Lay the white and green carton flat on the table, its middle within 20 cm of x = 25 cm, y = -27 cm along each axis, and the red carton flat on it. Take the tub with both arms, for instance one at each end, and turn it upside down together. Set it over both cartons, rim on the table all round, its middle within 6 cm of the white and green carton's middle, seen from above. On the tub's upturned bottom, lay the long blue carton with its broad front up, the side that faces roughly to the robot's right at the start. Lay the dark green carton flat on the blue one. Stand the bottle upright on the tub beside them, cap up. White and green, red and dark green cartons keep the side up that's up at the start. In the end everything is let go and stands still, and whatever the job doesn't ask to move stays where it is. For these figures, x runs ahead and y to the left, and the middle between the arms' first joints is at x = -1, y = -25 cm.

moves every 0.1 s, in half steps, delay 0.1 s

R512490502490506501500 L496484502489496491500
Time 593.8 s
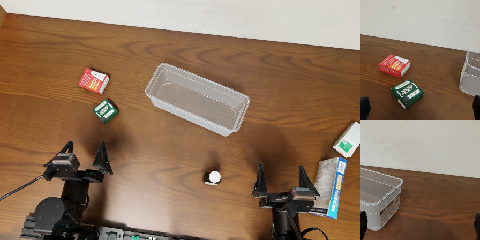C572 R563644267504506600600493496089 L437652283508511599599490493089

R525478505480510505500 L493470505480492484500
R550448516465522508500 L485436522464482470500
R568410526461528513500 L479404539459472461500
R586408545456532516495 L475404570454460453500
R598418556454536520495 L473414592456452451500
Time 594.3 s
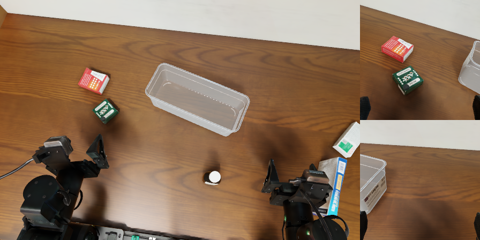C572 R571643271515536592599495485088 L436647287504538592597478505089

R610440569454536522500 L472442616456444455500
R620452573457538524500 L470460631456440457500
R632476572459538523500 L468492641459436463500
R640494569461538523500 L467514649461432467500
R641512559465536523495 L466544643464430474500
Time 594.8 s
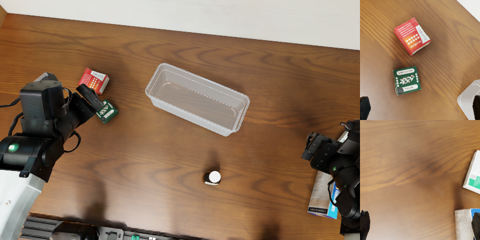C572 R596642284524576560592501461085 L432645311491575566581467548089

R641528551467536522495 L465562639467430480500
R639548535469534522500 L463586620472434487500
R636560525469534522500 L463598607475436491500
R627568512472532520500 L467582577481446496500
R618574505474528517500 L471564558490456499500
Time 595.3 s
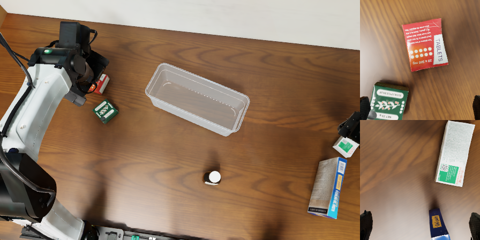C572 R625660290514596524579504439081 L427668336479593532550482585089

R591558499481522512500 L476524535500472502500
R572542499489518507500 L479500523504482503500
R545512502496512501500 L482490514505488505500
R529492506501508496500 L483492512505492505500
R519486508503504494500 L485496512502494504500
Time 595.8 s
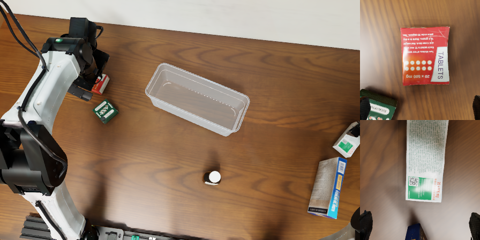C572 R636671288507599512572503431081 L426671339477593528542483589089

R517486506503504494500 L487498508501494504500
R517486506501504494500 L489498507501496504500
R517486506501504496500 L493500505
R515490506 L496500502
R508500501
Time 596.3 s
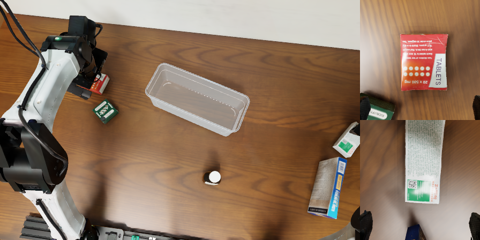C572 R638669289509599513572503430081 L424671340475593528540483590089

R506506497
R504504498
hold
hold
hold
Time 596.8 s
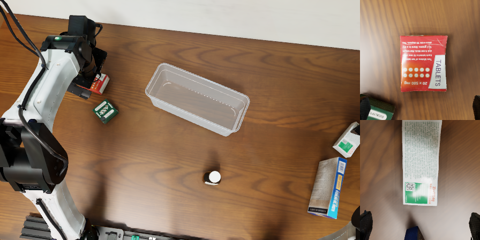C572 R639670289509599512571502429081 L424671340474592528540483590089

hold
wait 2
R505530505502500498500 L497514510492500499500
R509560511503500496500 L497528521485500496500
R509590511503500494500 L489556528477500495500
R504610503500500498500 L487574528473502493500
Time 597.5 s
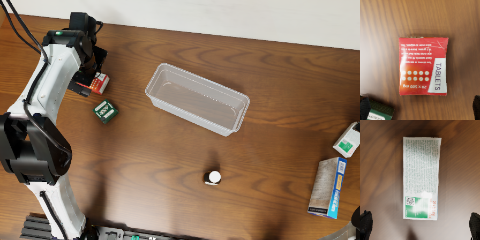C572 R642672293514597517571502430081 L423673342474594522539489591089

R500606500 L488588518479502495500
R496594497494500503500 L489594507487504496500
R495580495495500505500 L492578499492504497500
R493572495495500505500 L491568493494504497500
R496544497496500502500 L497544492496504497500
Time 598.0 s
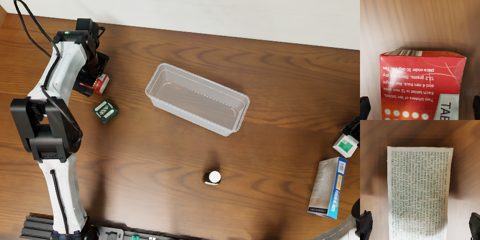C572 R645688295517597519571502429081 L419689346475596512538498593089

R496520499 L501520494498502496500
R496506499 L505508495
R496504499 L505506495
R498504502 L505506495
L505506495
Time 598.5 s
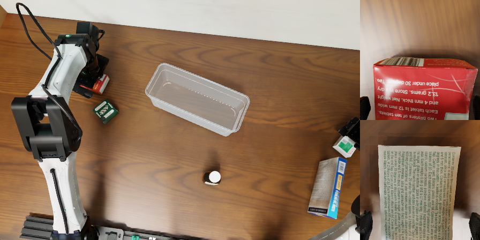C572 R645692295516597518571502429081 L418692346475596512538498593089

L505506495
L505506495
L505508495
L503504496
L503502496
L502500498
hold
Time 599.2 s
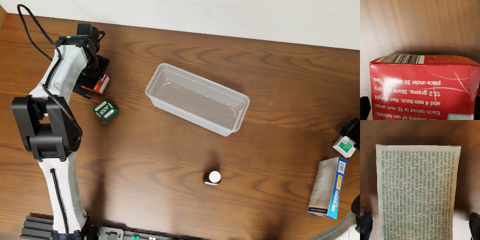C572 R645692295516597517570501429081 L419693345476597511539499592089

L500494502
L500494502
L500494502
L500494502
L500494502
L500494502
L500494502
L500494502
L500494502
L500494502
L500494502
L500494502
L500496502
L500496502
R500498500502500498460 L500496502500500500460
R500498500502500498460 L500496502500500500460
R498500496500500500470 L501494504502500500478
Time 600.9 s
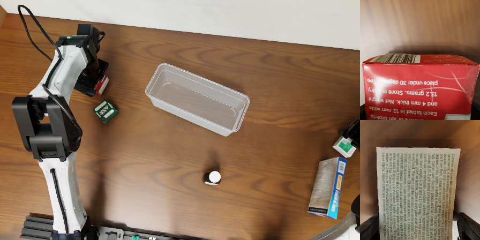C572 R645692295516597518570501429055 L419693345477597511539499592066

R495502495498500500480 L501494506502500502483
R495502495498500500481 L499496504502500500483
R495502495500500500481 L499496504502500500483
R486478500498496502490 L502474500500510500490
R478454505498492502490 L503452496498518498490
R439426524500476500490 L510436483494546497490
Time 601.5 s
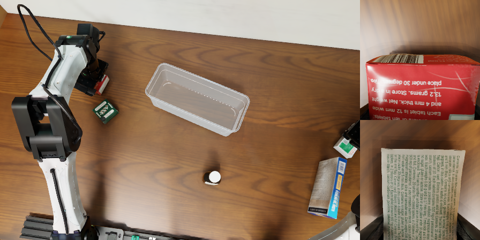C572 R645692295516597517570501429050 L419692345477597510540500592064

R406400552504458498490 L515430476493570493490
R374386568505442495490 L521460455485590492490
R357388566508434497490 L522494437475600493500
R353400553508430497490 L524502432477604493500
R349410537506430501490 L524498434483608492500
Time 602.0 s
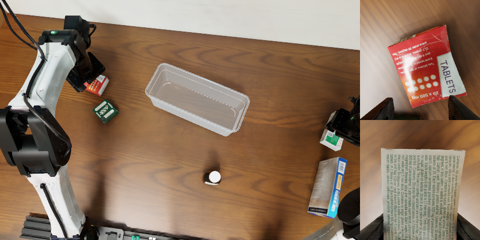C572 R622679302509599514587500451050 L422678340485598515576502565046

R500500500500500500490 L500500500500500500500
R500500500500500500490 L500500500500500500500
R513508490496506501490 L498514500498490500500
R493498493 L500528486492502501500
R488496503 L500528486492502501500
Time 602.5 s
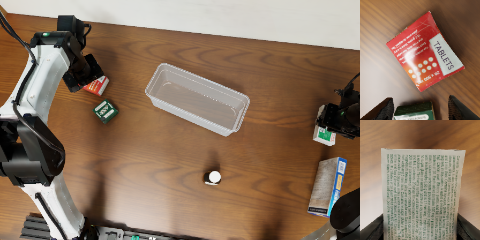C572 R614675304507599515592499462050 L423674338489598518586500550046

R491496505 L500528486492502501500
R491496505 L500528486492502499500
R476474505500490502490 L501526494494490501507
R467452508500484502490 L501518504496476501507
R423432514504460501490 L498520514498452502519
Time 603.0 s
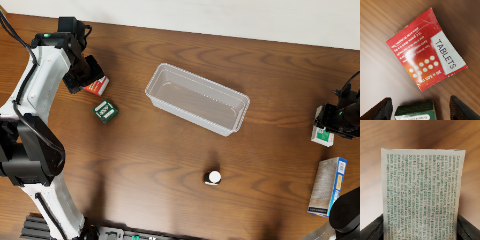C572 R611675303505599512593500463050 L423675337489598517586501551051

R390416522508438499490 L497526525502434504516
R354412510508420501490 L497534525504422503522
R339416500511410505490 L501536522505418505515
R336434482509406507490 L503530520505430505513
R334454467503402508490 L502526516507442505507
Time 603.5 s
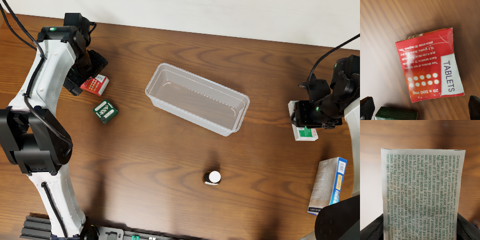C572 R585663305499599512600501505050 L421677341481597513560501580083

R334470461501398508490 L503524508502462504500
R334474461503396510490 L502526500498478502500
R336482460505396511490 L498546498494488503500
R336486462505396511490 L496566497492494503500
R336496460506396513490 L491582495490496501500
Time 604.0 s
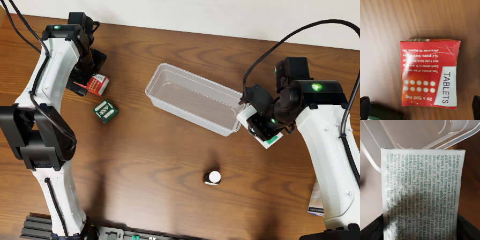C572 R549659298489599506575504566049 L421678342478597513544498590088

R334502461506396513490 L489590489488498502500
R333510459506398513490 L488590487488498502500
R333518457506400515490 L486586486488498502500
R335532458504406516490 L482580484488498502500
R337542456502410514490 L482578484488498502500
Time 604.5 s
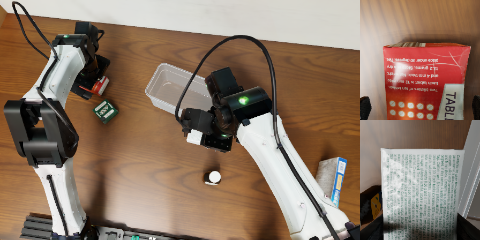C572 R512660288481598499517504598049 L420689343477597513543498590088

R345560471502426512490 L486556488490498501500
R349572489504440514490 L491538491492498501500
R372588510501464510490 L493528493494500501500
R394600520499480508490 L493528493494500501500
R430588519499492506490 L493528491492500501500
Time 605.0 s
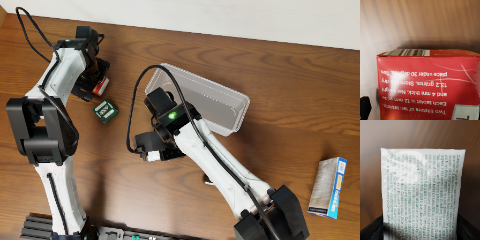C572 R482677283479597492475503597049 L419692343477597512543499590088

R459574509497498506490 L493528491492498501500
R476548505499500506490 L493528491492498501500
R488542498 L493526491494498501500
R496536486492500501490 L495516495
R498528484490500499490 L497512494
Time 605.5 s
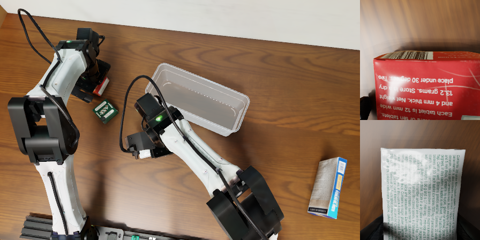C572 R476688287477597494473499596049 L419694343477597511543500590088

R498518486492500501490 L497512494
R497514488492500501490 L495512495
R497514488492500501490 L495512495
R497514488494500501490 L497512494
R497510490 L497512494
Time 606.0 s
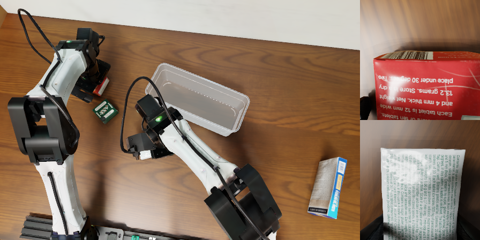C572 R476690286478597493473501596049 L419694343477597511543500590088

R497506492 L497512494
R497506494 L495512495
R499504496 L497512494
R502504498 L497512494
L497512494
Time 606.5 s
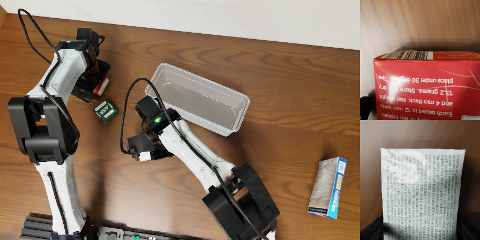C572 R475691285477597491473503596049 L419694343477597511543500590088

L497512494
L497512494
L497512494
R500502502 L497502494
R500504502 L497494494
L498494496498500500460
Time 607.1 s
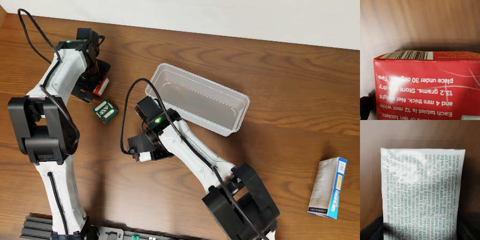C572 R475691285477597491473503596049 L419694343477597511543500590088

L496494499498500500460
L498494500498500500479
L498494500498500500479
L498494502500500502479
R500502500500500500509 L498494502
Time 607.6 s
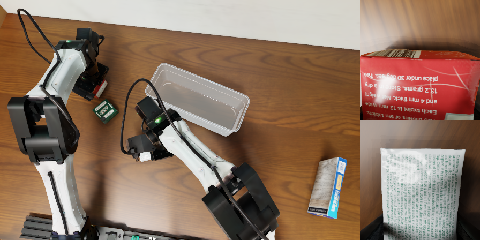C572 R475692285477597491473503596049 L418694342477597510543501590068

L498494502
R500500500500500500514 L498494502
R500498500500500500506 L501494504
R500498500500500500512 L501494504
R500498500500500500509 L501496504
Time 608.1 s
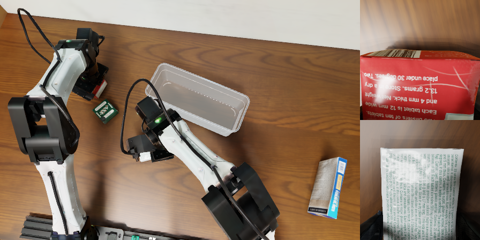C572 R475692285477597491473503596060 L418694342476597509543502590068

R500498500500500500514 L502496504
R502496500500500500508 L502496504
R498472512502500504500 L509470505502506498490
R495448523507500505500 L517446504504512498490
R497426527507500507500 L548410498507540495490
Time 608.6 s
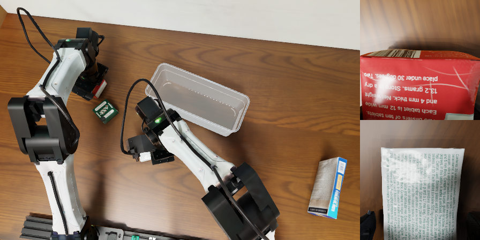C572 R476691285478597490473504596075 L418693342476597508543503590068

R498412529509500509500 L579378490511566493490
R508404529509500511500 L606352476515588490490
R516394534512500515500 L623350468517600490490
R546372545515506524493 L622380448513606492490
R573354551518510534493 L615406439512608497490
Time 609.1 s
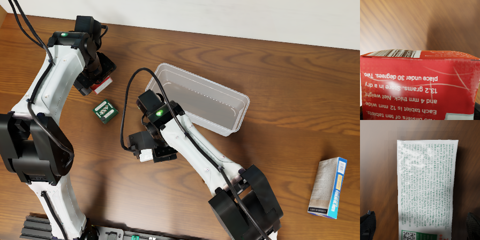C572 R479682286477597488474506596072 L433670338486596524580497560068

R600350544519512540485 L610432428508610499490
R618364525515512542489 L609444422508610499490
R624386506515510542483 L604462416506612501490
R625398498520510544488 L602474411504612501490
R628416494524512545481 L597492405502612502490
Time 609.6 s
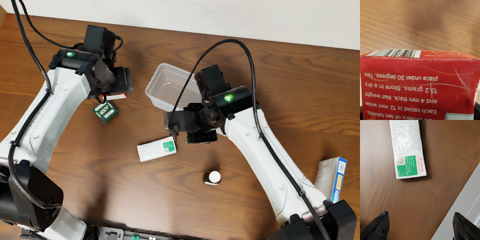C572 R503660293456590500488494599049 L451662326501595530600497504068

R633428497528512549487 L594506401500612502490
R635456499530514547480 L588520398498612502490
R633476501532514546486 L585530394496612501490
R631494498536516542482 L577536389496612499490
R628500496539518539488 L572540388496612497490
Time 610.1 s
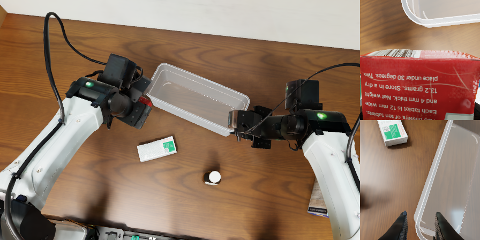C572 R538656295434571524514480597014 L467668305515597519577501436068

R606522511540516533486 L563540391495606495490
R584542530540514527492 L558540398497598492490
R534574544523504521500 L544540420499574490490
R496596547506500517500 L533538439499554490490
R482580531500498512500 L523520459501534490490
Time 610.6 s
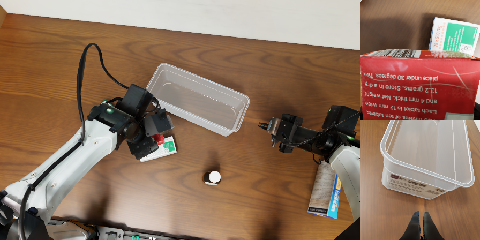C572 R557670303430554546528461588000 L475679290520598505534498406068

R479562509495500511500 L518506469499522490490
R488528498497500508500 L519496475499514490490
R494508497497500506500 L519494477499510490490
R494496499 L518494480499508490490
R496494501 L518494480499506490490
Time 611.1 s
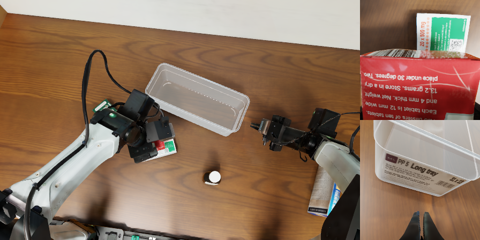C572 R555678304428553545529463589000 L475681288520598504527498404068

R496494501 L514494484499504490490
R496494501 L511494489499502492490
R496494501 L505498493
R498496500 L504500498
R498496500
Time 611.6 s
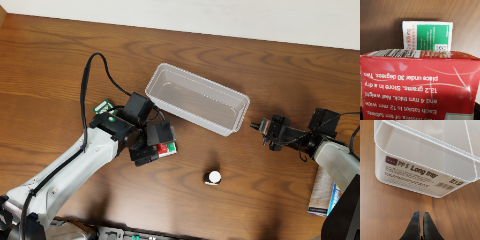C572 R554678304427552545529464589000 L477680285525597502525496403068

hold
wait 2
L504510501
L508520503
L506528499
L501532496497496504490
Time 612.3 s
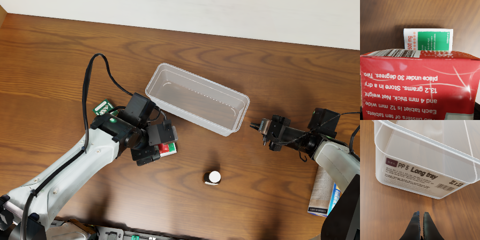C572 R554677304427551545529464589000 L479680286526596505524498403068

L497530494495496505490
L495524495495496505490
L492518497495496505490
L494516497495496505490
L494516497495496505490
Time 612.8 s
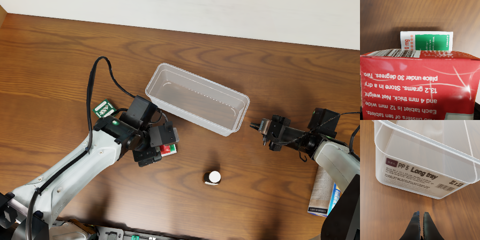C572 R554677304427551545529464589000 L480682286527596505524498403068

L494516499495496505490
L494514499497496504490
L494508501
L496504501
hold
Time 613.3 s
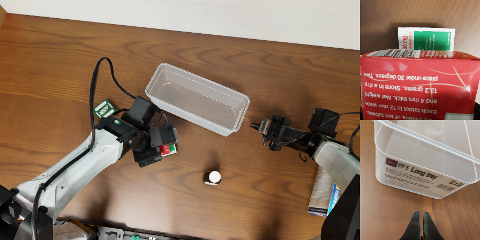C572 R554677304427551545529464589000 L479684286525597503525497403068

hold
hold
hold
hold
L500504500
L500510500
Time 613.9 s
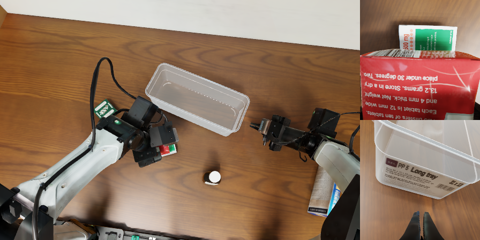C572 R554677304427551545529464589000 L479684286524597504526497403068

L500512498
L500512498
L500506500500502500509
L500500500
L500498500500502500514
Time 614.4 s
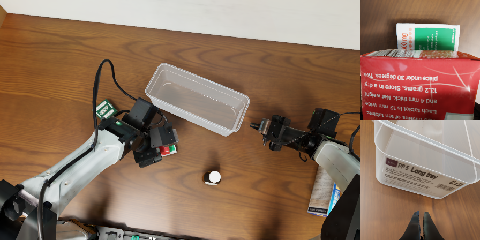C572 R554677304427551545529464589000 L479686286524597503526497403068

L500498500500502500506
L500496500500502500512
L500496500500500500509
L500496500500500500509
L500496500
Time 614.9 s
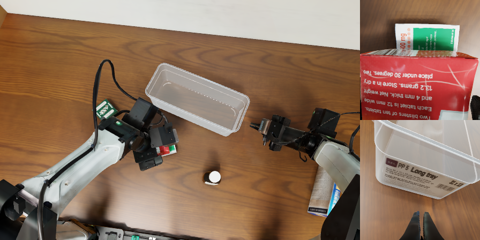C572 R554677304427551545529464589000 L479686286524597503526497403087

L503472512504500498500
L507448525507500495500
L504426530511500493500
L502414528513500492500
L498410531509502489500
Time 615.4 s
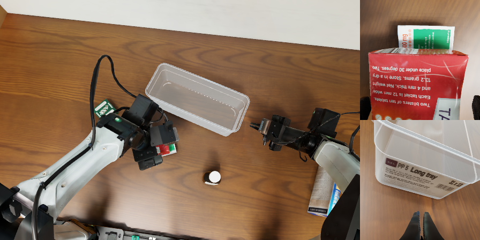C572 R554677304427551545529464589000 L478680285523597502525496403088

L501408542504504485500
L509406584496510466478
L517406617488516449478
L514422643489518433469
L513428648496520420480
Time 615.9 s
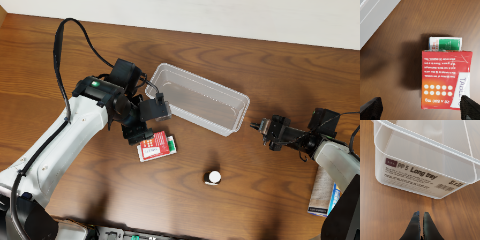C572 R554677304427551545529464589000 L476665299536593495524486404062

L507426650515520411471
L502420655530516405479
L488426647544516406470
L478434642554514404480
L481500607548518421485
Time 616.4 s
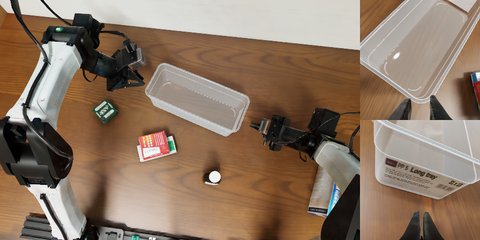C572 R554677304427551545529464589000 L472656331576565499510487401010

L489558576541522438495
L506602533525524461500
L514616512521522473500
L513586504518516482500
L510558503516512486500
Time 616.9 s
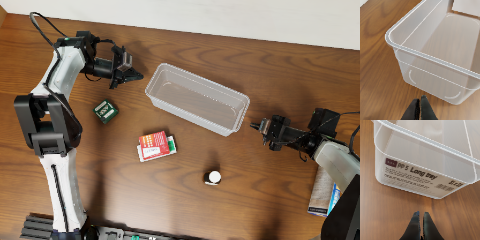C572 R554677304427551545529464589000 L469675341591542497497499400000

L508524503515508488500
L507504507513504490500
L507490509511502493500
L507490507505500493500
L507490505503500492500
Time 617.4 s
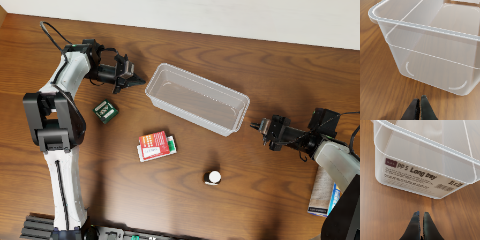C572 R554677304427551545529464589000 L469681341592540495493504400000

L507490505503500492500
L505492505503500494500
L505494505
L502498504
hold
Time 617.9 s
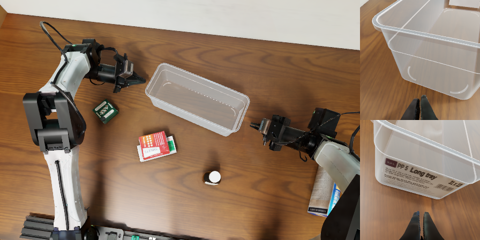C572 R554677304427551545529464589000 L470680341593537496493505400000

hold
hold
hold
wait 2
R479504509 L517502494
R460506519498502500500 L533504488
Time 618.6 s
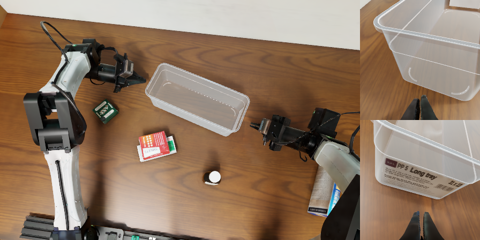C572 R554677304427551545529463589000 L470680342593537497493508401000

R450508518494504503500 L545504470492500501500
R452516506489506505500 L544482468490498501500
R461512493487502508500 L541458473492500497500
R464504484489498511500 L537448475489502495500
R453492482494492513500 L547450470489506491500
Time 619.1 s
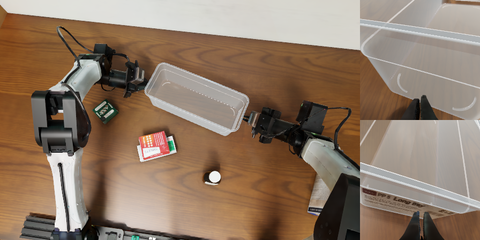C572 R547676310428551547528461587000 L477686339593538495492507401000

R443482481498486516500 L562450464490510487500
R433474478500480518500 L573446458492514485500
R425470477503476522500 L585444451492516481500
R425474477503476522500 L583442453492516481500
R425478477503476522500 L581442453494516481500
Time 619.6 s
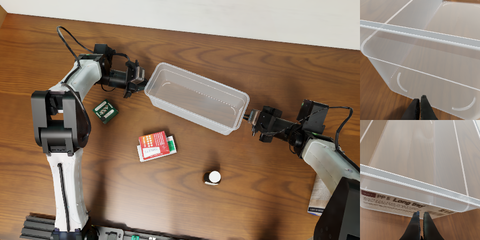C572 R547674310429551548530461587000 L477686339592538495493504400000

R424482475503474522500 L581438455494516481500
R424482473501474522500 L581440455494516481500
R424484473501474520500 L581438455494516481500
R424484473501474520500 L581438455494516481500
R424484473501474520500 L581438455494516481500
R424484473501474520500 L581438455494516481500
R424470473499476522500 L581414457492516481500
R424454475497476525500 L582390459490514481500
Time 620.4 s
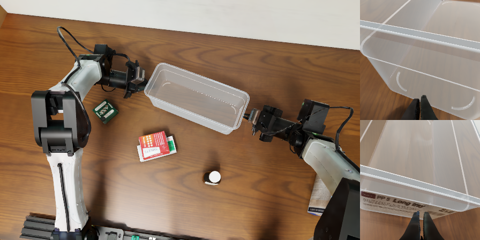C572 R547674311429551548531461587000 L477686339592538495493503400000

R423438478494480529500 L584360463487512479500
R423424484492482533500 L585334471487510477500
R421414482477488541500 L583320467471502477500
R419410480462494549500 L578324462457494477500
R419408480451502557500 L575332454437488480500
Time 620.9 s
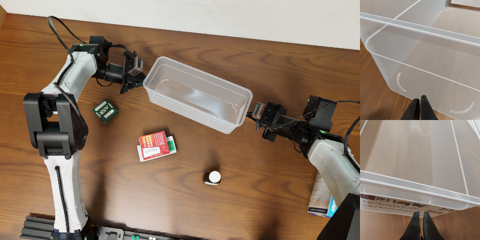C572 R547665310429552547541477588000 L477672338592540495500487401000

R417404480443506562500 L570340449425484481500
R413404481440508564500 L566350445419480484500
R411402481438508566500 L559358444417478484500
R407408480438506566500 L550370435417474484500
R404412478438504566500 L542382430417472484500
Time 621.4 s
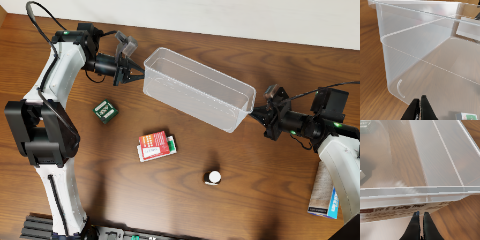C572 R547656310427553543561520577000 L475657336592539497519447417000

R402418476440502564500 L534398419415468485500
R402418476440502564500 L530414416411468485500
R400422476439500562500 L523426412409466483500
R400422476439500562500 L519432413409464483500
R400426476439500560500 L517436413411464483500
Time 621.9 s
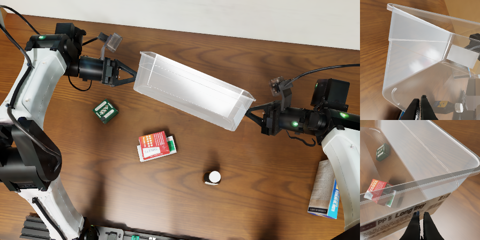C572 R544651308424554536565562544000 L470647327592538506537417459000

R400432478437502560500 L515436413411464481500
R403438480435502559500 L515440413413464481500
R403444480431502557500 L515442415415464479500
R403450480428504555500 L515446415415462479500
R403454480428504553500 L514448418416462476500
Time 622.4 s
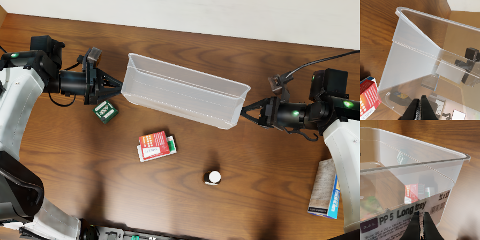C572 R539645305420553527556583502000 L462642316590541515538409517000

R402458478426506552500 L512452420416460472500
R403462480426506550500 L512456420416460470500
R405466482423508548500 L514462420415460468500
R405470482421510546500 L516464421415460466500
R405472480421510544500 L514470422417460464500
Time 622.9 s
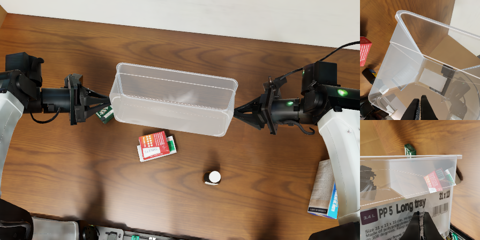C572 R534645302417554517541578453000 L455639304586545525516431570000

R402474478419510545500 L514472424417458464500
R403476480419512543500 L515476426419458462500
R403478480418512541500 L513478428419458462500
R402476478416514539500 L513482428420458460500
R402476476416514537500 L511484430423456461500
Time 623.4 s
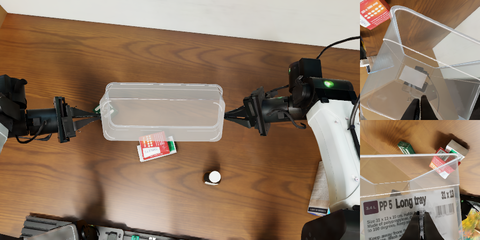C572 R529647299416554508526552419000 L450639294583547531484467593000

R402476474415514533500 L510486432423456461500
R402476474415514533500 L510486434424454459500
R402478476419514530500 L508490438426456459500
R404478476419514528500 L511492440428456459500
R410478477431510527500 L514490450443464465500
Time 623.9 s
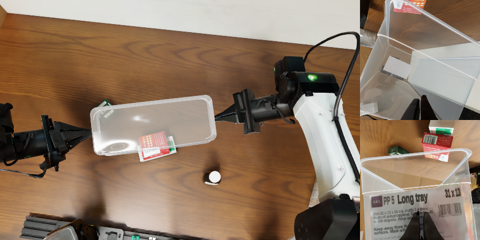C572 R523648295416555499508510401000 L445640283579549535453514587000

R415478479443506527500 L517490458456472469500
R421476480459500529500 L522488469470484474500
R427474481472496530500 L527490476481492478500
R431472483480494531500 L530490480490496481500
R431472483486492532500 L530490482492498483500
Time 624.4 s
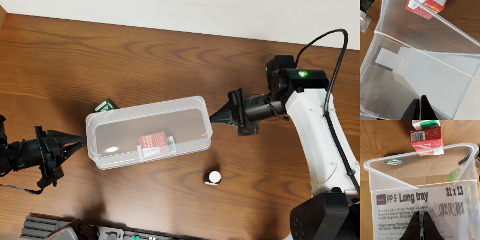C572 R520648293417555495498488401000 L444640279578550537442535574000

R431472483486490532500 L530490482494498483500
R429472483488490534500 L528488482496500482500
R429472483488490534500 L528488482496500484500
R429472483488490534500 L528488482496500484500
R429490481490488534500 L527512478498500484500
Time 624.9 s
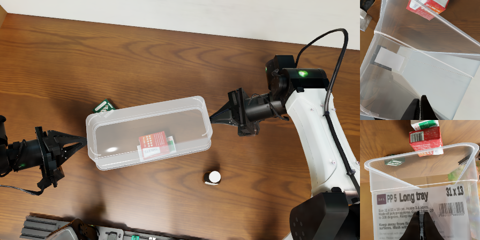C572 R520648293417555494498486401000 L444640279578551537442537572000

R427506481492486533500 L527534474500500486500
R427528477492484533500 L526556470500500486500
R426546469490482534500 L526562468502500488500
R427566467486484534500 L527570472502502488500
R429576465484486532500 L527576476500502486500
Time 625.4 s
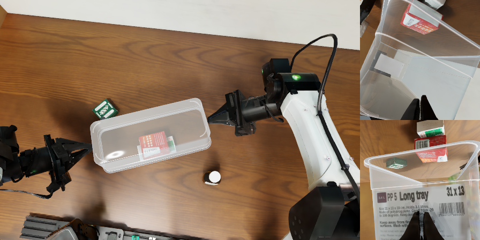C572 R519655295417555495500491400000 L443652277577551538441536572000

R431582462482486533500 L529580478498502484500
R432584460480488533500 L531582476495500480500
R432572458480488531500 L531568474494500481500
R434560456480488531500 L531552474494500481500
R434544456480488531500 L531536476494500483500
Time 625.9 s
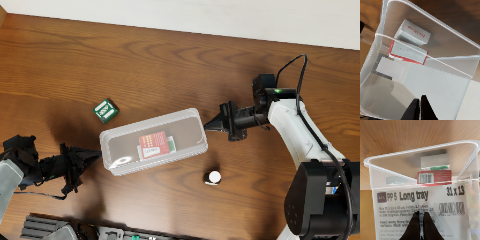C572 R519673295416555495501492400000 L443671276577551539441534573000

R436538454481488529500 L531528476494502483500
R436534454481488529500 L531524476494502483500
R436534454481488527500 L531524476494500483500
R435522452479488527500 L531514474494500485500
R437514450479488527500 L530508470490502485500
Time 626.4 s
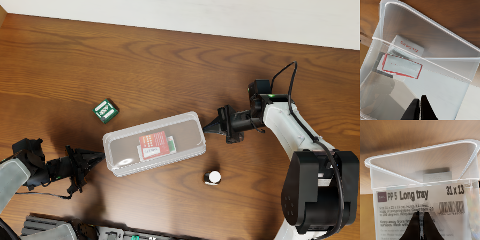C572 R519680296416555495501492400000 L443678277577550539441533573000

R437514450479488527500 L530506470490502485500
R437514450479488527500 L530506470490502487500
R437514450479488527500 L530506470490502487500
R437514450479488527500 L530504470490502487500
R437514450479488527500 L530504470488504487500
R437514450479488527500 L530504470488504487500
R452520458480490521500 L523510471489502493500
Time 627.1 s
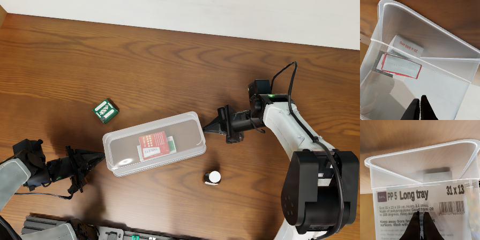C572 R519680296416555495501492400000 L443678277577549540441534573000

R467526464484494516500 L513516472488502500500
R482532472487496510500 L505522473489502505500
R497538480489498505500 L495528474487500512500
R512540484490500501500 L485528476488500514500
R527542493492502497500 L477524475490500513500
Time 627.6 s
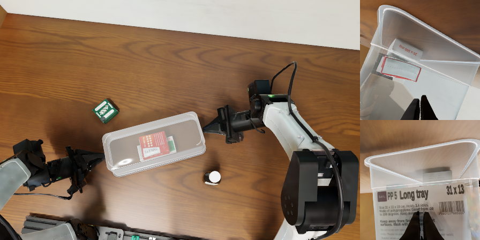C572 R519681296416554495501492400000 L443679276577551539441533573000

R535528493490500499500 L466508472491500509500
R542518495488498503500 L457490475495500505500
R547494506502498502500 L462476489503508512500
R546478510516498500500 L474472499508518519500
R580462508543496490514 L477478513512536535514
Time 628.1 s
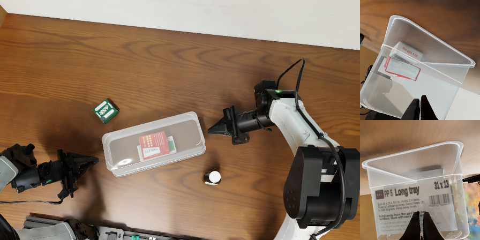C572 R523679294416553491502487401000 L437677274577554536441536572000

R616446505566494484508 L474488521514552547512
R646440494585490471509 L474500530515566555522
R654458476588486463500 L474514530513570557513
R650480457583480453510 L472520532514572559518
R647488447580478446507 L470518534514574559512
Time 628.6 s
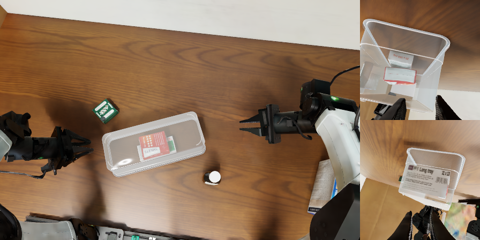C572 R547665296423562517504531405013 L433673284569570517464512593028

R643492437575474436511 L471514542514576559518
R640490430570472429508 L470512546516576561512
R635494420561470422510 L472506552518576560517
R630500413554468417507 L475502556518576560512
R621504402543468410511 L480496561516576561518
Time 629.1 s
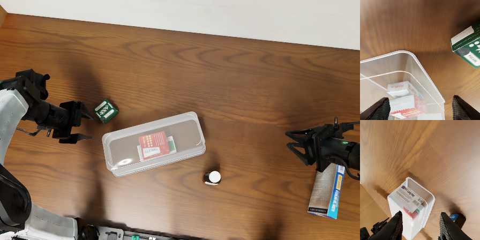C572 R577655285449573545533565432030 L431674298546589501513493599056

R615508393534468405508 L482492565516576561513
R604510384520466403511 L486486566515574559517
R598514379510466402507 L488482566517570558511
R585518378496468404510 L486484550514556551510
R575522378488468405507 L484486534510544543505
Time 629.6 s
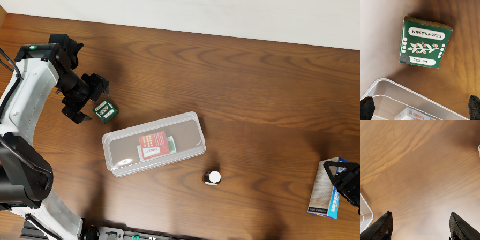C572 R598648264490580560577544454047 L436670315517599500560490579083

R556524398480474424506 L475490513502524532500
R540528418477478442500 L472496502499512522500
R524532451480484468500 L471496496498504516500
R514534470486490486500 L475496495500502514500
R510532483490494497500 L477496495500500512500
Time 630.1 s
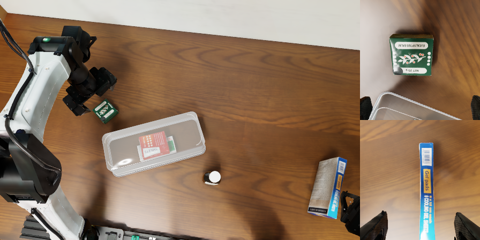C572 R606646249519581556593504464054 L436669319506600501572495569086

R506530487492498501500 L477496493500500512500
R505528489492500503500 L481496494499500510500
R505528489494502503500 L485496494499500506500
R505524491494502503500 L491496495
R503518494 L496496499
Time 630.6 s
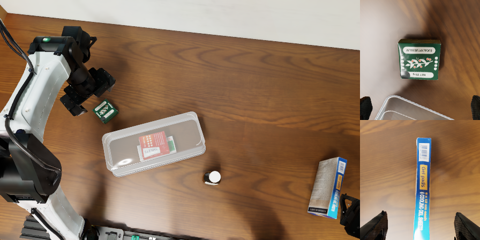C572 R606648248519582554594502465054 L434669319501600501573499568086

R502508498 L500496498
R502504500 L500496498
hold
hold
hold
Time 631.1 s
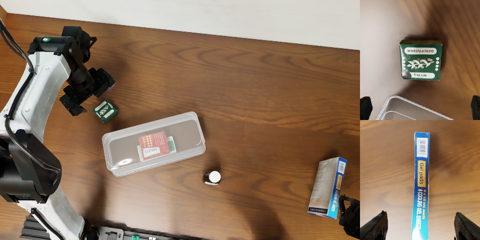C572 R607650248519583553594502465054 L433669318501600500573499568086

hold
hold
hold
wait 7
R503524506 L501534492
R505546511 L500566484496500499500
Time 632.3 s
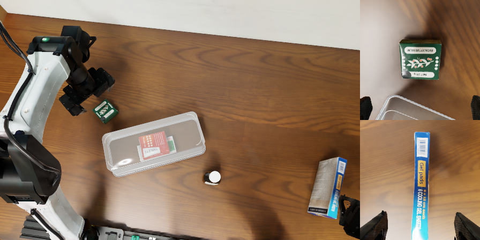C572 R608650248520582554594501465054 L433670318501600501573499568086

R504572518 L500588482494500499500
R503584524 L500596484
R502578530499502506500 L499590490
R502568530497504506500 L498588488494500501500
R502554530499504506500 L498584488492500501500
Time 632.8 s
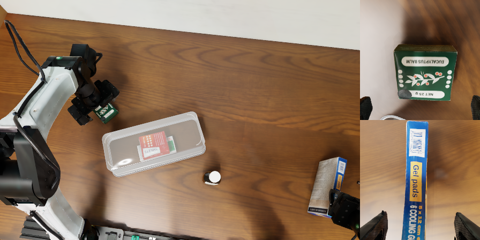C572 R610665252520582554594500465054 L433683316501600502573498568086

R501548526499504504500 L498584486490500501500
R498532514497504504500 L499558496492500501500
R495516507 L499530504496500501500
R496502502 L499520508
R499500504 L499518508
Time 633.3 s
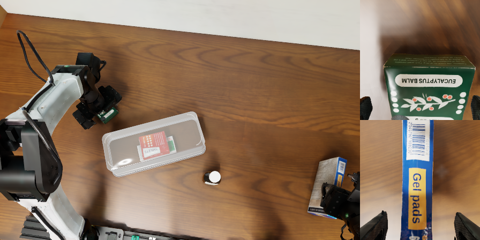C572 R611672256519583553593502463054 L433691315501600501573498568086

R497500504 L499518508
R497498504 L499518508
R498498502 L499518508
L499518508
L499516508
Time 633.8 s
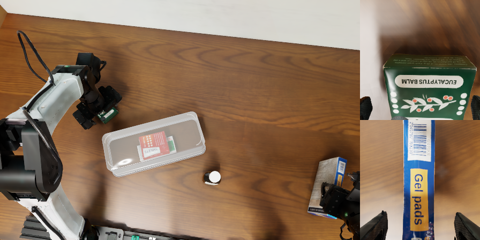C572 R611672256519583552593502463054 L433692315501600500573499568086

L499510508
L499502508
L499498506
hold
hold
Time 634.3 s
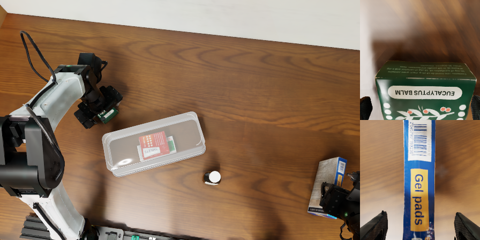C572 R611672256519583552593502463054 L433693316501600500573499568086

hold
R500498502502498500460 L500502500500500500460
R500498502502498500460 L500502500500500500460
R500498502502498500471 L500500498498500500479
R500498502502500500487 L500500498498500500490
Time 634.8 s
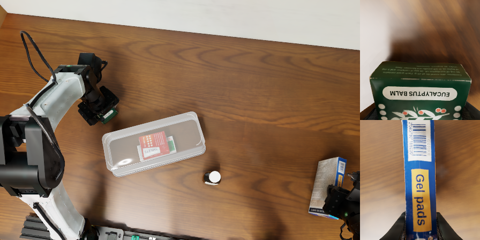C572 R611672256519583552593502463017 L433693316501600501573499568056

R500498502502500500491 L500500498500500500490
R500498500502500500492 L500500498500500500490
R500498500502498500492 L499500496
hold
R491476511502492498490 L500478500
R484456518501486494490 L500458502
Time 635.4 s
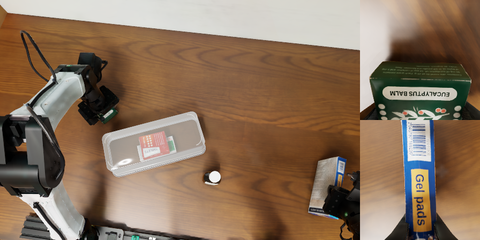C572 R610672256519583553593502463014 L433693316501600500573499568056

R456438550506464481490 L497416508
R434422583512440466490 L496382515506500501490
R407422592515426458490 L490352515510502501490
R394428588517420456490 L484336514514504500490
R383434577521420455490 L481336508516504500490
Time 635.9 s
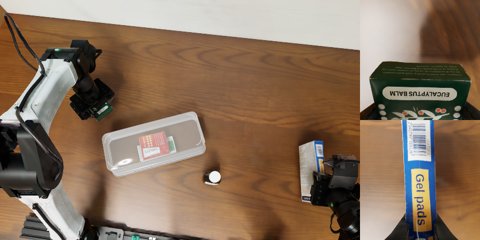C572 R594664268508579560600492497014 L433677315501600493573503568056

R378440568522420455490 L480348499516506500490
R370446559525422457490 L485382494514506500490
R367454551523424459490 L489410493512506500490
R365458545523426461490 L495442495510504501490
R364460541523428463490 L498462496508502501490
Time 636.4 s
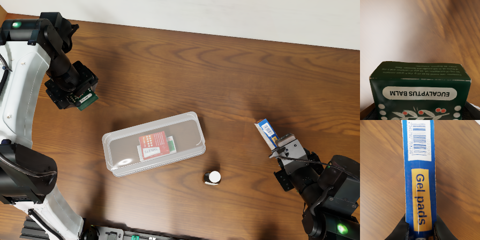C572 R562653282486568572580465549014 L429655315502600497575501566056

R362458542528432466490 L499472496508502501490
R360454544528434470490 L499472496508500501490
R358450542531438472490 L499472496508500501490
R356450540531442476490 L499472496508500501490
R353458533531444478490 L500476498506500501490
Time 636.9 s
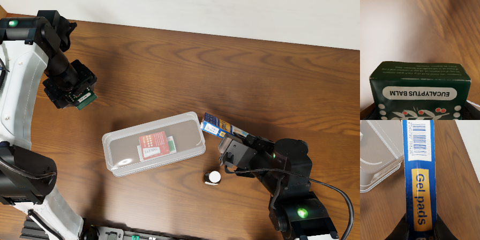C572 R528648288459561568539445573014 L429653315502600498575500566056

R352462527530448480490 L500484498
R349468515530450484490 L498494500
R348470507530452486490
R348474493531454488490
R347478485531456490490
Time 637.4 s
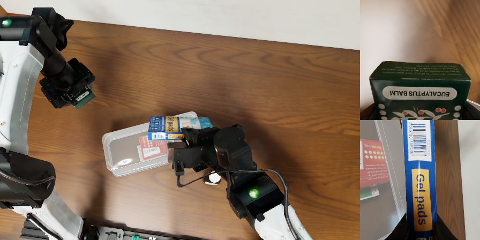C572 R494646287439556556503431572014 L429651314502600500575499566056

R358482478529460492490
R370488474527464493490
R416504487522478495490
R450516500518488498490
R481510510512498498490
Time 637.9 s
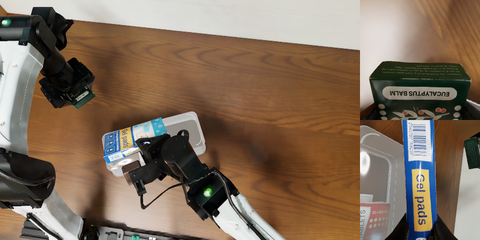C572 R468648279426551543481422560014 L429650314501600500576499566056

R493510507506502497490
R499508504
R499506506
R501508506
R501508506
R501506504
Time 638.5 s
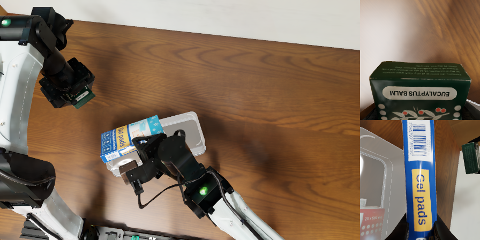C572 R466649280425550544481420557014 L429650314501600500576499566056

R500506502
R500504502
hold
hold
hold
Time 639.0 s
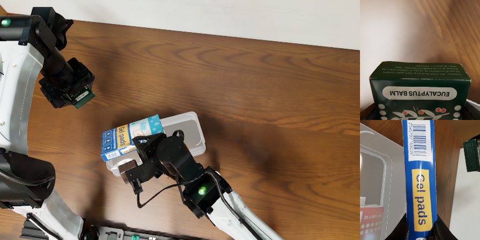C572 R467649280426550545480420557014 L429650314501600501576499566056

hold
R500514498
R502526498
R503538492500500498514
R504542485498500498507
R507544479498500496524
R509546479496500497517
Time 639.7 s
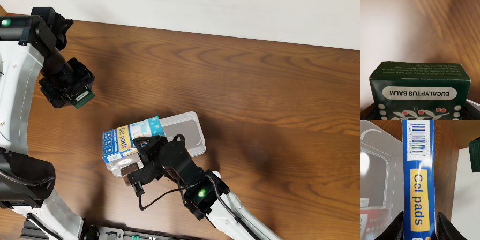C572 R467654279425548546481419555030 L429650314501600501576499566056

R511542474496500497521
R512534470498502498512
R514522464498502498506
R515512460
R521514455494502499500
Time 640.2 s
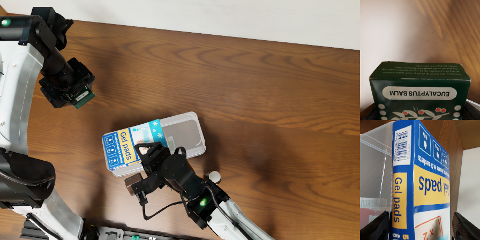C572 R468659274426548546480418554051 L429650314501600501576499566056

R521516455494502499500
R515472476496504502500 L525500491500506500490
R509432495499506504500 L550496482500512500490
R537392523493520509500 L591494456500524500490
R559358551490534517500 L627490434500534498490
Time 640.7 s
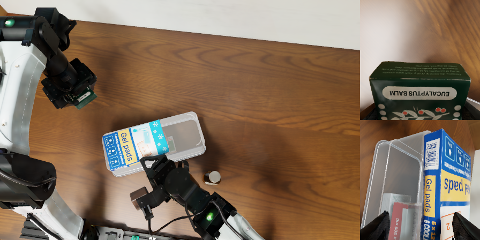C572 R472662266429556543475423559051 L432651313501600499578500563056

R596352571487552526505 L638486412500538498490
R623370581483566528505 L635490402500538498490
R644400568479574529506 L616500397500536498490
R653410559478576531500 L602510396500534498490
R660412540480580535505 L566522419498522498490
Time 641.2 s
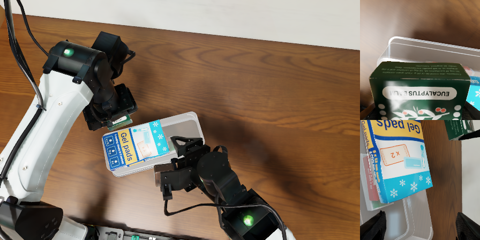C572 R495643277443558559504431572058 L459649296501600499593500537056

R663410528482582536500 L543532440498512498490
R664414503485584540505 L520528465
R664416491489584540500 L509518477
R657424470491584541505 L508508485
R650428457495584541500 L508506487
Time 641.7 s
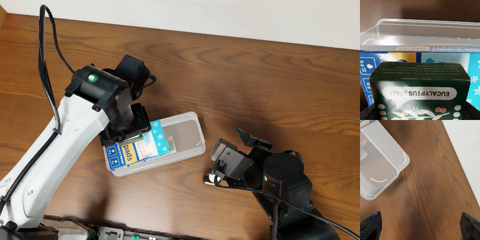C572 R530633280471561574554447566065 L465652288500600498596500529056

R615438455498570534500 L508506485
R586446461502556530500 L507504489
R548460478505534520500 L505502493
R527468491506520513500 L504502498
R514472496505512507500
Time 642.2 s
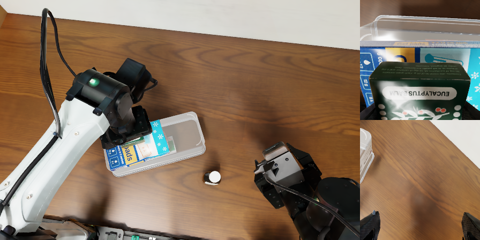C572 R549627273490561579582460541067 L466653286501600498596500529056

R512474497505508505500
R510474497505508505500
R508474497504506503500
R506478497504504503500
R506488497
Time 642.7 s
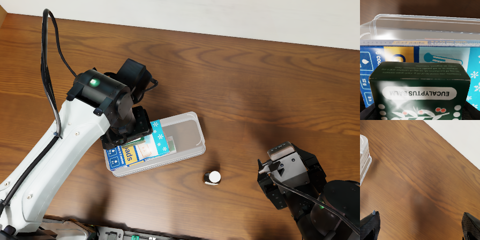C572 R551624273491559580584461538067 L466653286501600498596499529056

R504496498
hold
hold
hold
L500518500500502500490
L502538500500504500490
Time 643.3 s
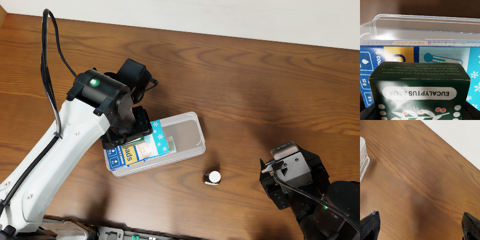C572 R551624273492559580584462537067 L466653287501600498596499529056

L501544496
L499538494
L498520496
L498508498
hold
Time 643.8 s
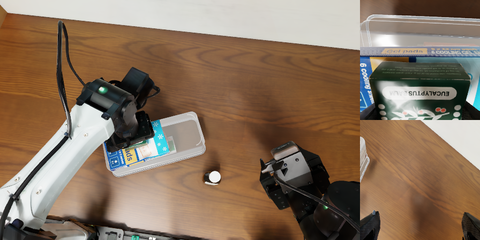C572 R551624273492560580584462537067 L467660286501600498596499529056

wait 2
L500500500500502500509
hold
L500500500500502500514
L500498500500502500506
L500498500500502500512
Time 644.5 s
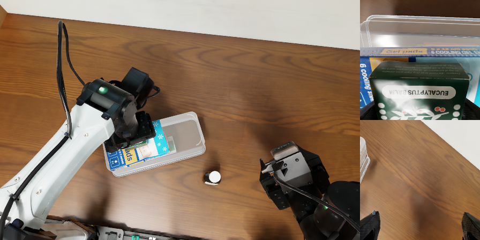C572 R551624273491559580584462538067 L467660286501600498596499528066

L500498500500500500508
L500498500500500500520
L500498500500500500515
L503476508504500499507
L506454515506500497500
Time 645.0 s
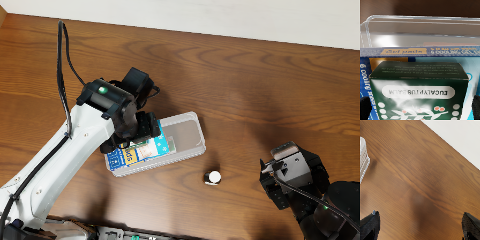C572 R551624273491559580584462538067 L467660286501600498596499527088

L508436517508500497500
L508432517508500497500
L517442510508510497500
L531450508509518495500
L562472498517544492494
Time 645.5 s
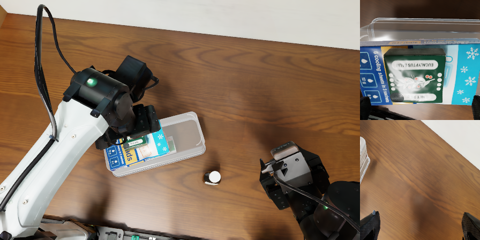C572 R551624273491559580584462538067 L468649287503600502597497525088

L587490489525564487494
L603504473530580484491
L599516455529586488494
L596522444529590490492
L593522438531590490495
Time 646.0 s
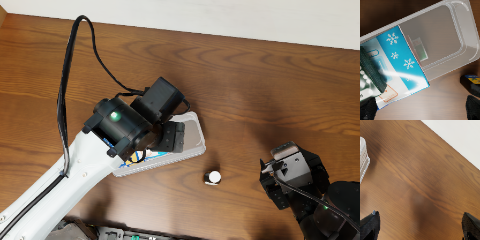C572 R551624273491559580584462538067 L489647283519597518596485478076

L587520426533590490492
L585516421535588490494
L576514414535586490492
L570514413535582490495
L547512427530566494500
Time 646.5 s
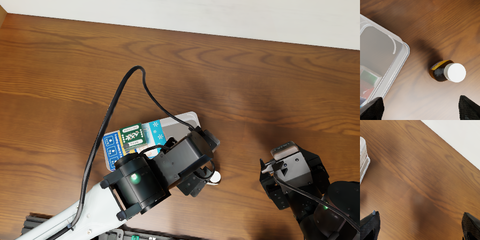C572 R551624273491559580584462538067 L510649267544587524564488424064

L531512444522550497500
L515510472514530500500
L506508487506516501500
L501508496502506502500
L502506498
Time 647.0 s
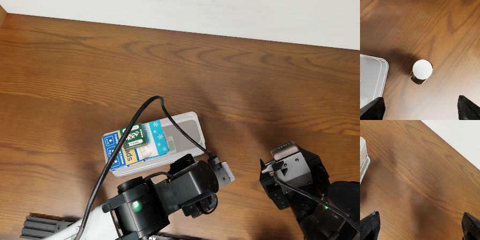C572 R551624273491559580584462538067 L516650259553582521541497409063

L502506498
L502506498
L500506498
L500504498
hold
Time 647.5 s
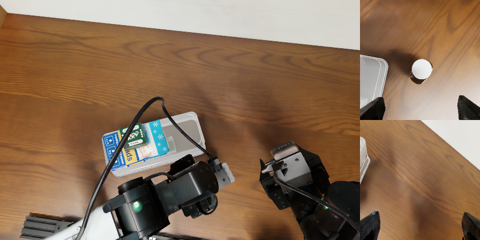C572 R551624273491559580584462538067 L516651258553582521540497409063

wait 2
L508522501
L515542504
L517566506
L521584507497500506500
L523584509497500508500
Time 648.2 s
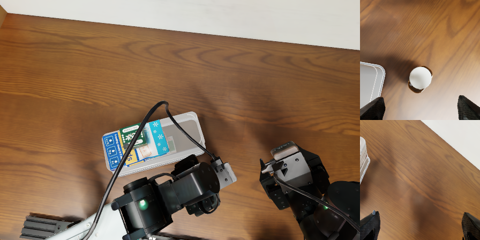C572 R551624273491559580584462538067 L520656259555580522540497408063

L524576511497500508500
L522564511497498506500
L519558510497498506500
L509542507497498506500
L501528504
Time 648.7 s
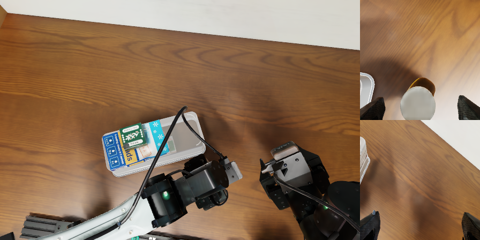C572 R551624273491559580584462538067 L525668262554581521539497408063

L498516502
L498514502
L498514502
L498514502
L498512502
L498506502
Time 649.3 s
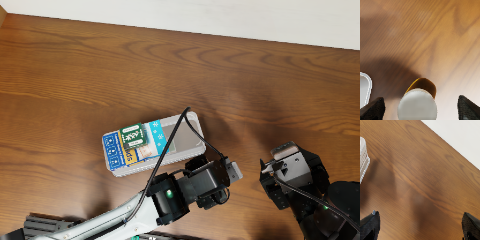C572 R551624273491559580584462538067 L525670262553582520539497408063

hold
hold
hold
L498500500500498500460
L500500500500500500460
L500500500500500500474
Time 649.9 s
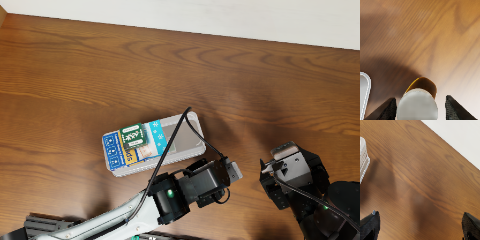C572 R551624273491559580584462538067 L525670262552583520540497408035

L500500500500500500487
L500500500500500500487
L500500500500500500488
R516500502501512504500
R534500502499522510500
R568500499500544518500 L504474503
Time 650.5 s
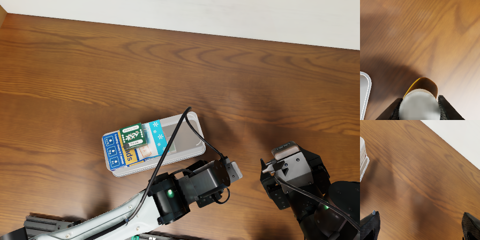C572 R553624273493559580585462536067 L525670262552583520540497408028

R590500497501558526500 L509450505
R599500489504566532500 L511398509
R601502485504568534500 L522348515505500491490
R579502486506556530500 L520310534510496481490
R557500487505542524500 L510296549511490476490
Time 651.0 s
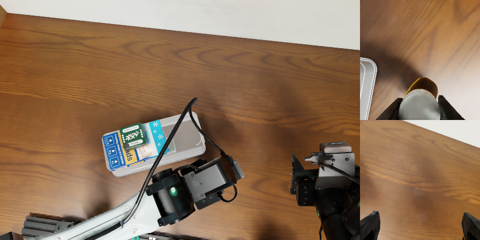C572 R572624271515559579597476499067 L523662261544588516540497409028

R531500492504526516500 L476322584512478480490
R514498496503514508500 L454346615512466480490
R504498499502506504500 L434394631510458485490
R504498499 L423430637510454487490
R504498499 L425476620507458491490
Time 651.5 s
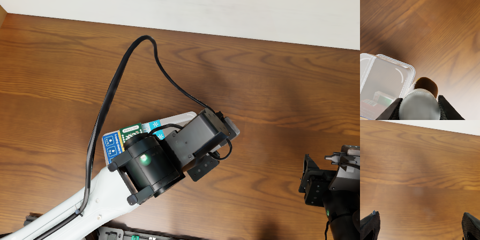C572 R578624270521559578598484486068 L512638282543586529561496421028

R504500499 L429504606507460493490
R504500499 L456522568505474495490
R504500499 L472538534502484498490
L487534512502492500490
L493522509504496498490
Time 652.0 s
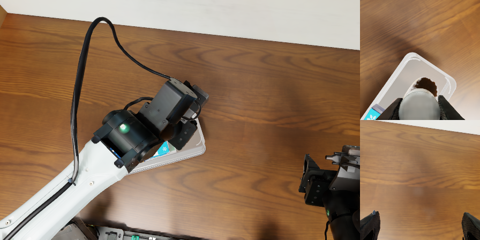C572 R578624270522559578598484485068 L503645295538585537574496432028

L495506509504496498490
L490504501
L490504499
L490504499
L490504501
L490504501
L490504499
L490504501
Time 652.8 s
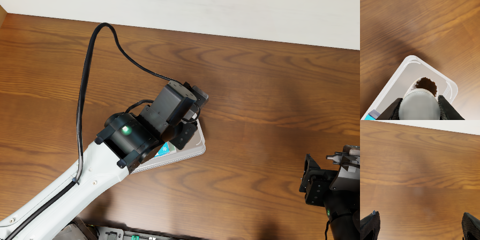C572 R578623270522559578597484484068 L504645296540583539574496433028

L490504501
L492504501
L492504501
L494504501
L496504501
L496504501
L498504500
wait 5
L498502500500500500509
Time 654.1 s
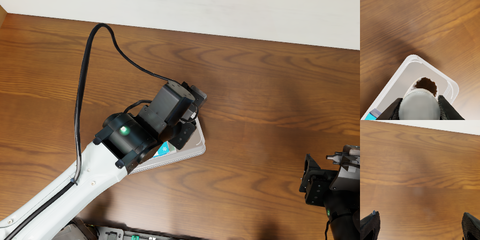C572 R578623270522558578597484484068 L503645296540583539575496434028

hold
L498502500500500500514
L498502498500500500506
L504494501502502498512
L512482502503504496508
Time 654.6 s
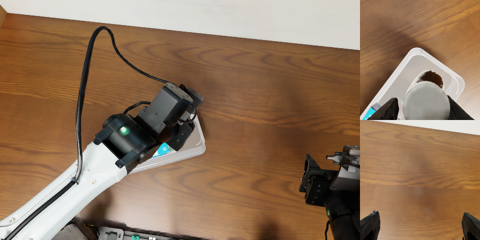C572 R578623270522558578597484484068 L501648296537585538576497435039

L512480502503504496518
L512480502503504496513
L512454502507502491506
L512426502509502489500
L503418492509502491500
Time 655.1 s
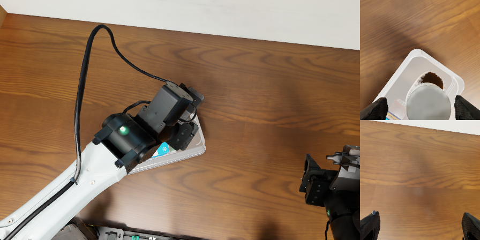C572 R578623270522558578597484484068 L501646296537584539575497434058

L494420481507502491500
L485424474507502491500
L484422472507502491500
L476428485507498491500
L467438498507492491500
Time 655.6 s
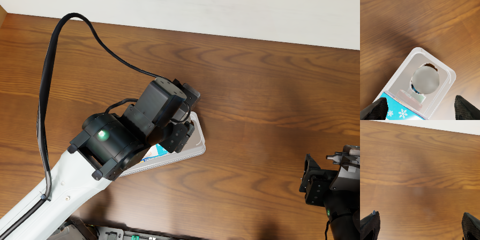C572 R578623270522558578597484484068 L498635292538584540575497434058

L434452522509480491500
L408462540509470491500
L382468543511462491500
L374480538509460493500
L377490528507462495500
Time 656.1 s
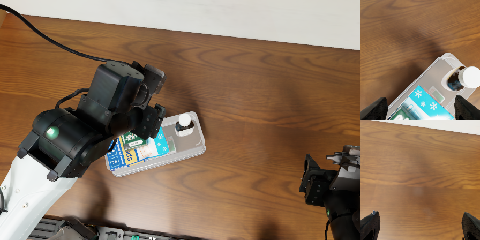C572 R578624270522559578597484484068 L480627300532580551587497450058

L382492521505462495500
L410496509506472497500
L434496504506480497500
L467500498504490498500
L485502496
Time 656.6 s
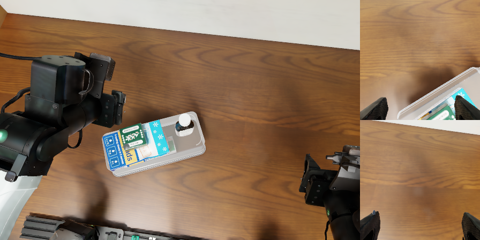C572 R578624270522559578598484484068 L459625305521577560596497471058

L497502494
L499500494
L499500494
L499500494
L501500496
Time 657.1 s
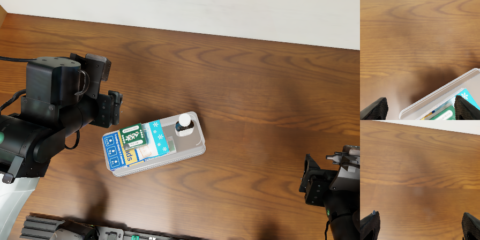C572 R578624270522559578598484484068 L458626305520577561596497472058

hold
hold
hold
hold
hold
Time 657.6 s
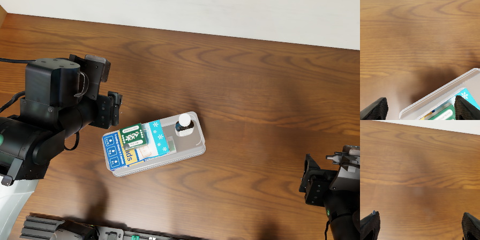C572 R578624270522559578598484484068 L457626304520576561596497472058

hold
hold
hold
hold
hold
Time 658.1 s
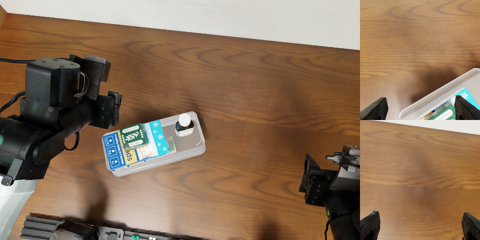C572 R578624270522559578598484484068 L457626304520576561596497472058

hold
hold
hold
hold
hold
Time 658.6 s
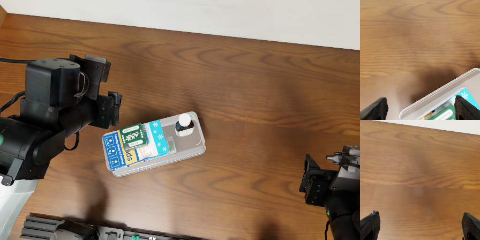C572 R578624270522559578598484484068 L457626304520576561596497472058

done
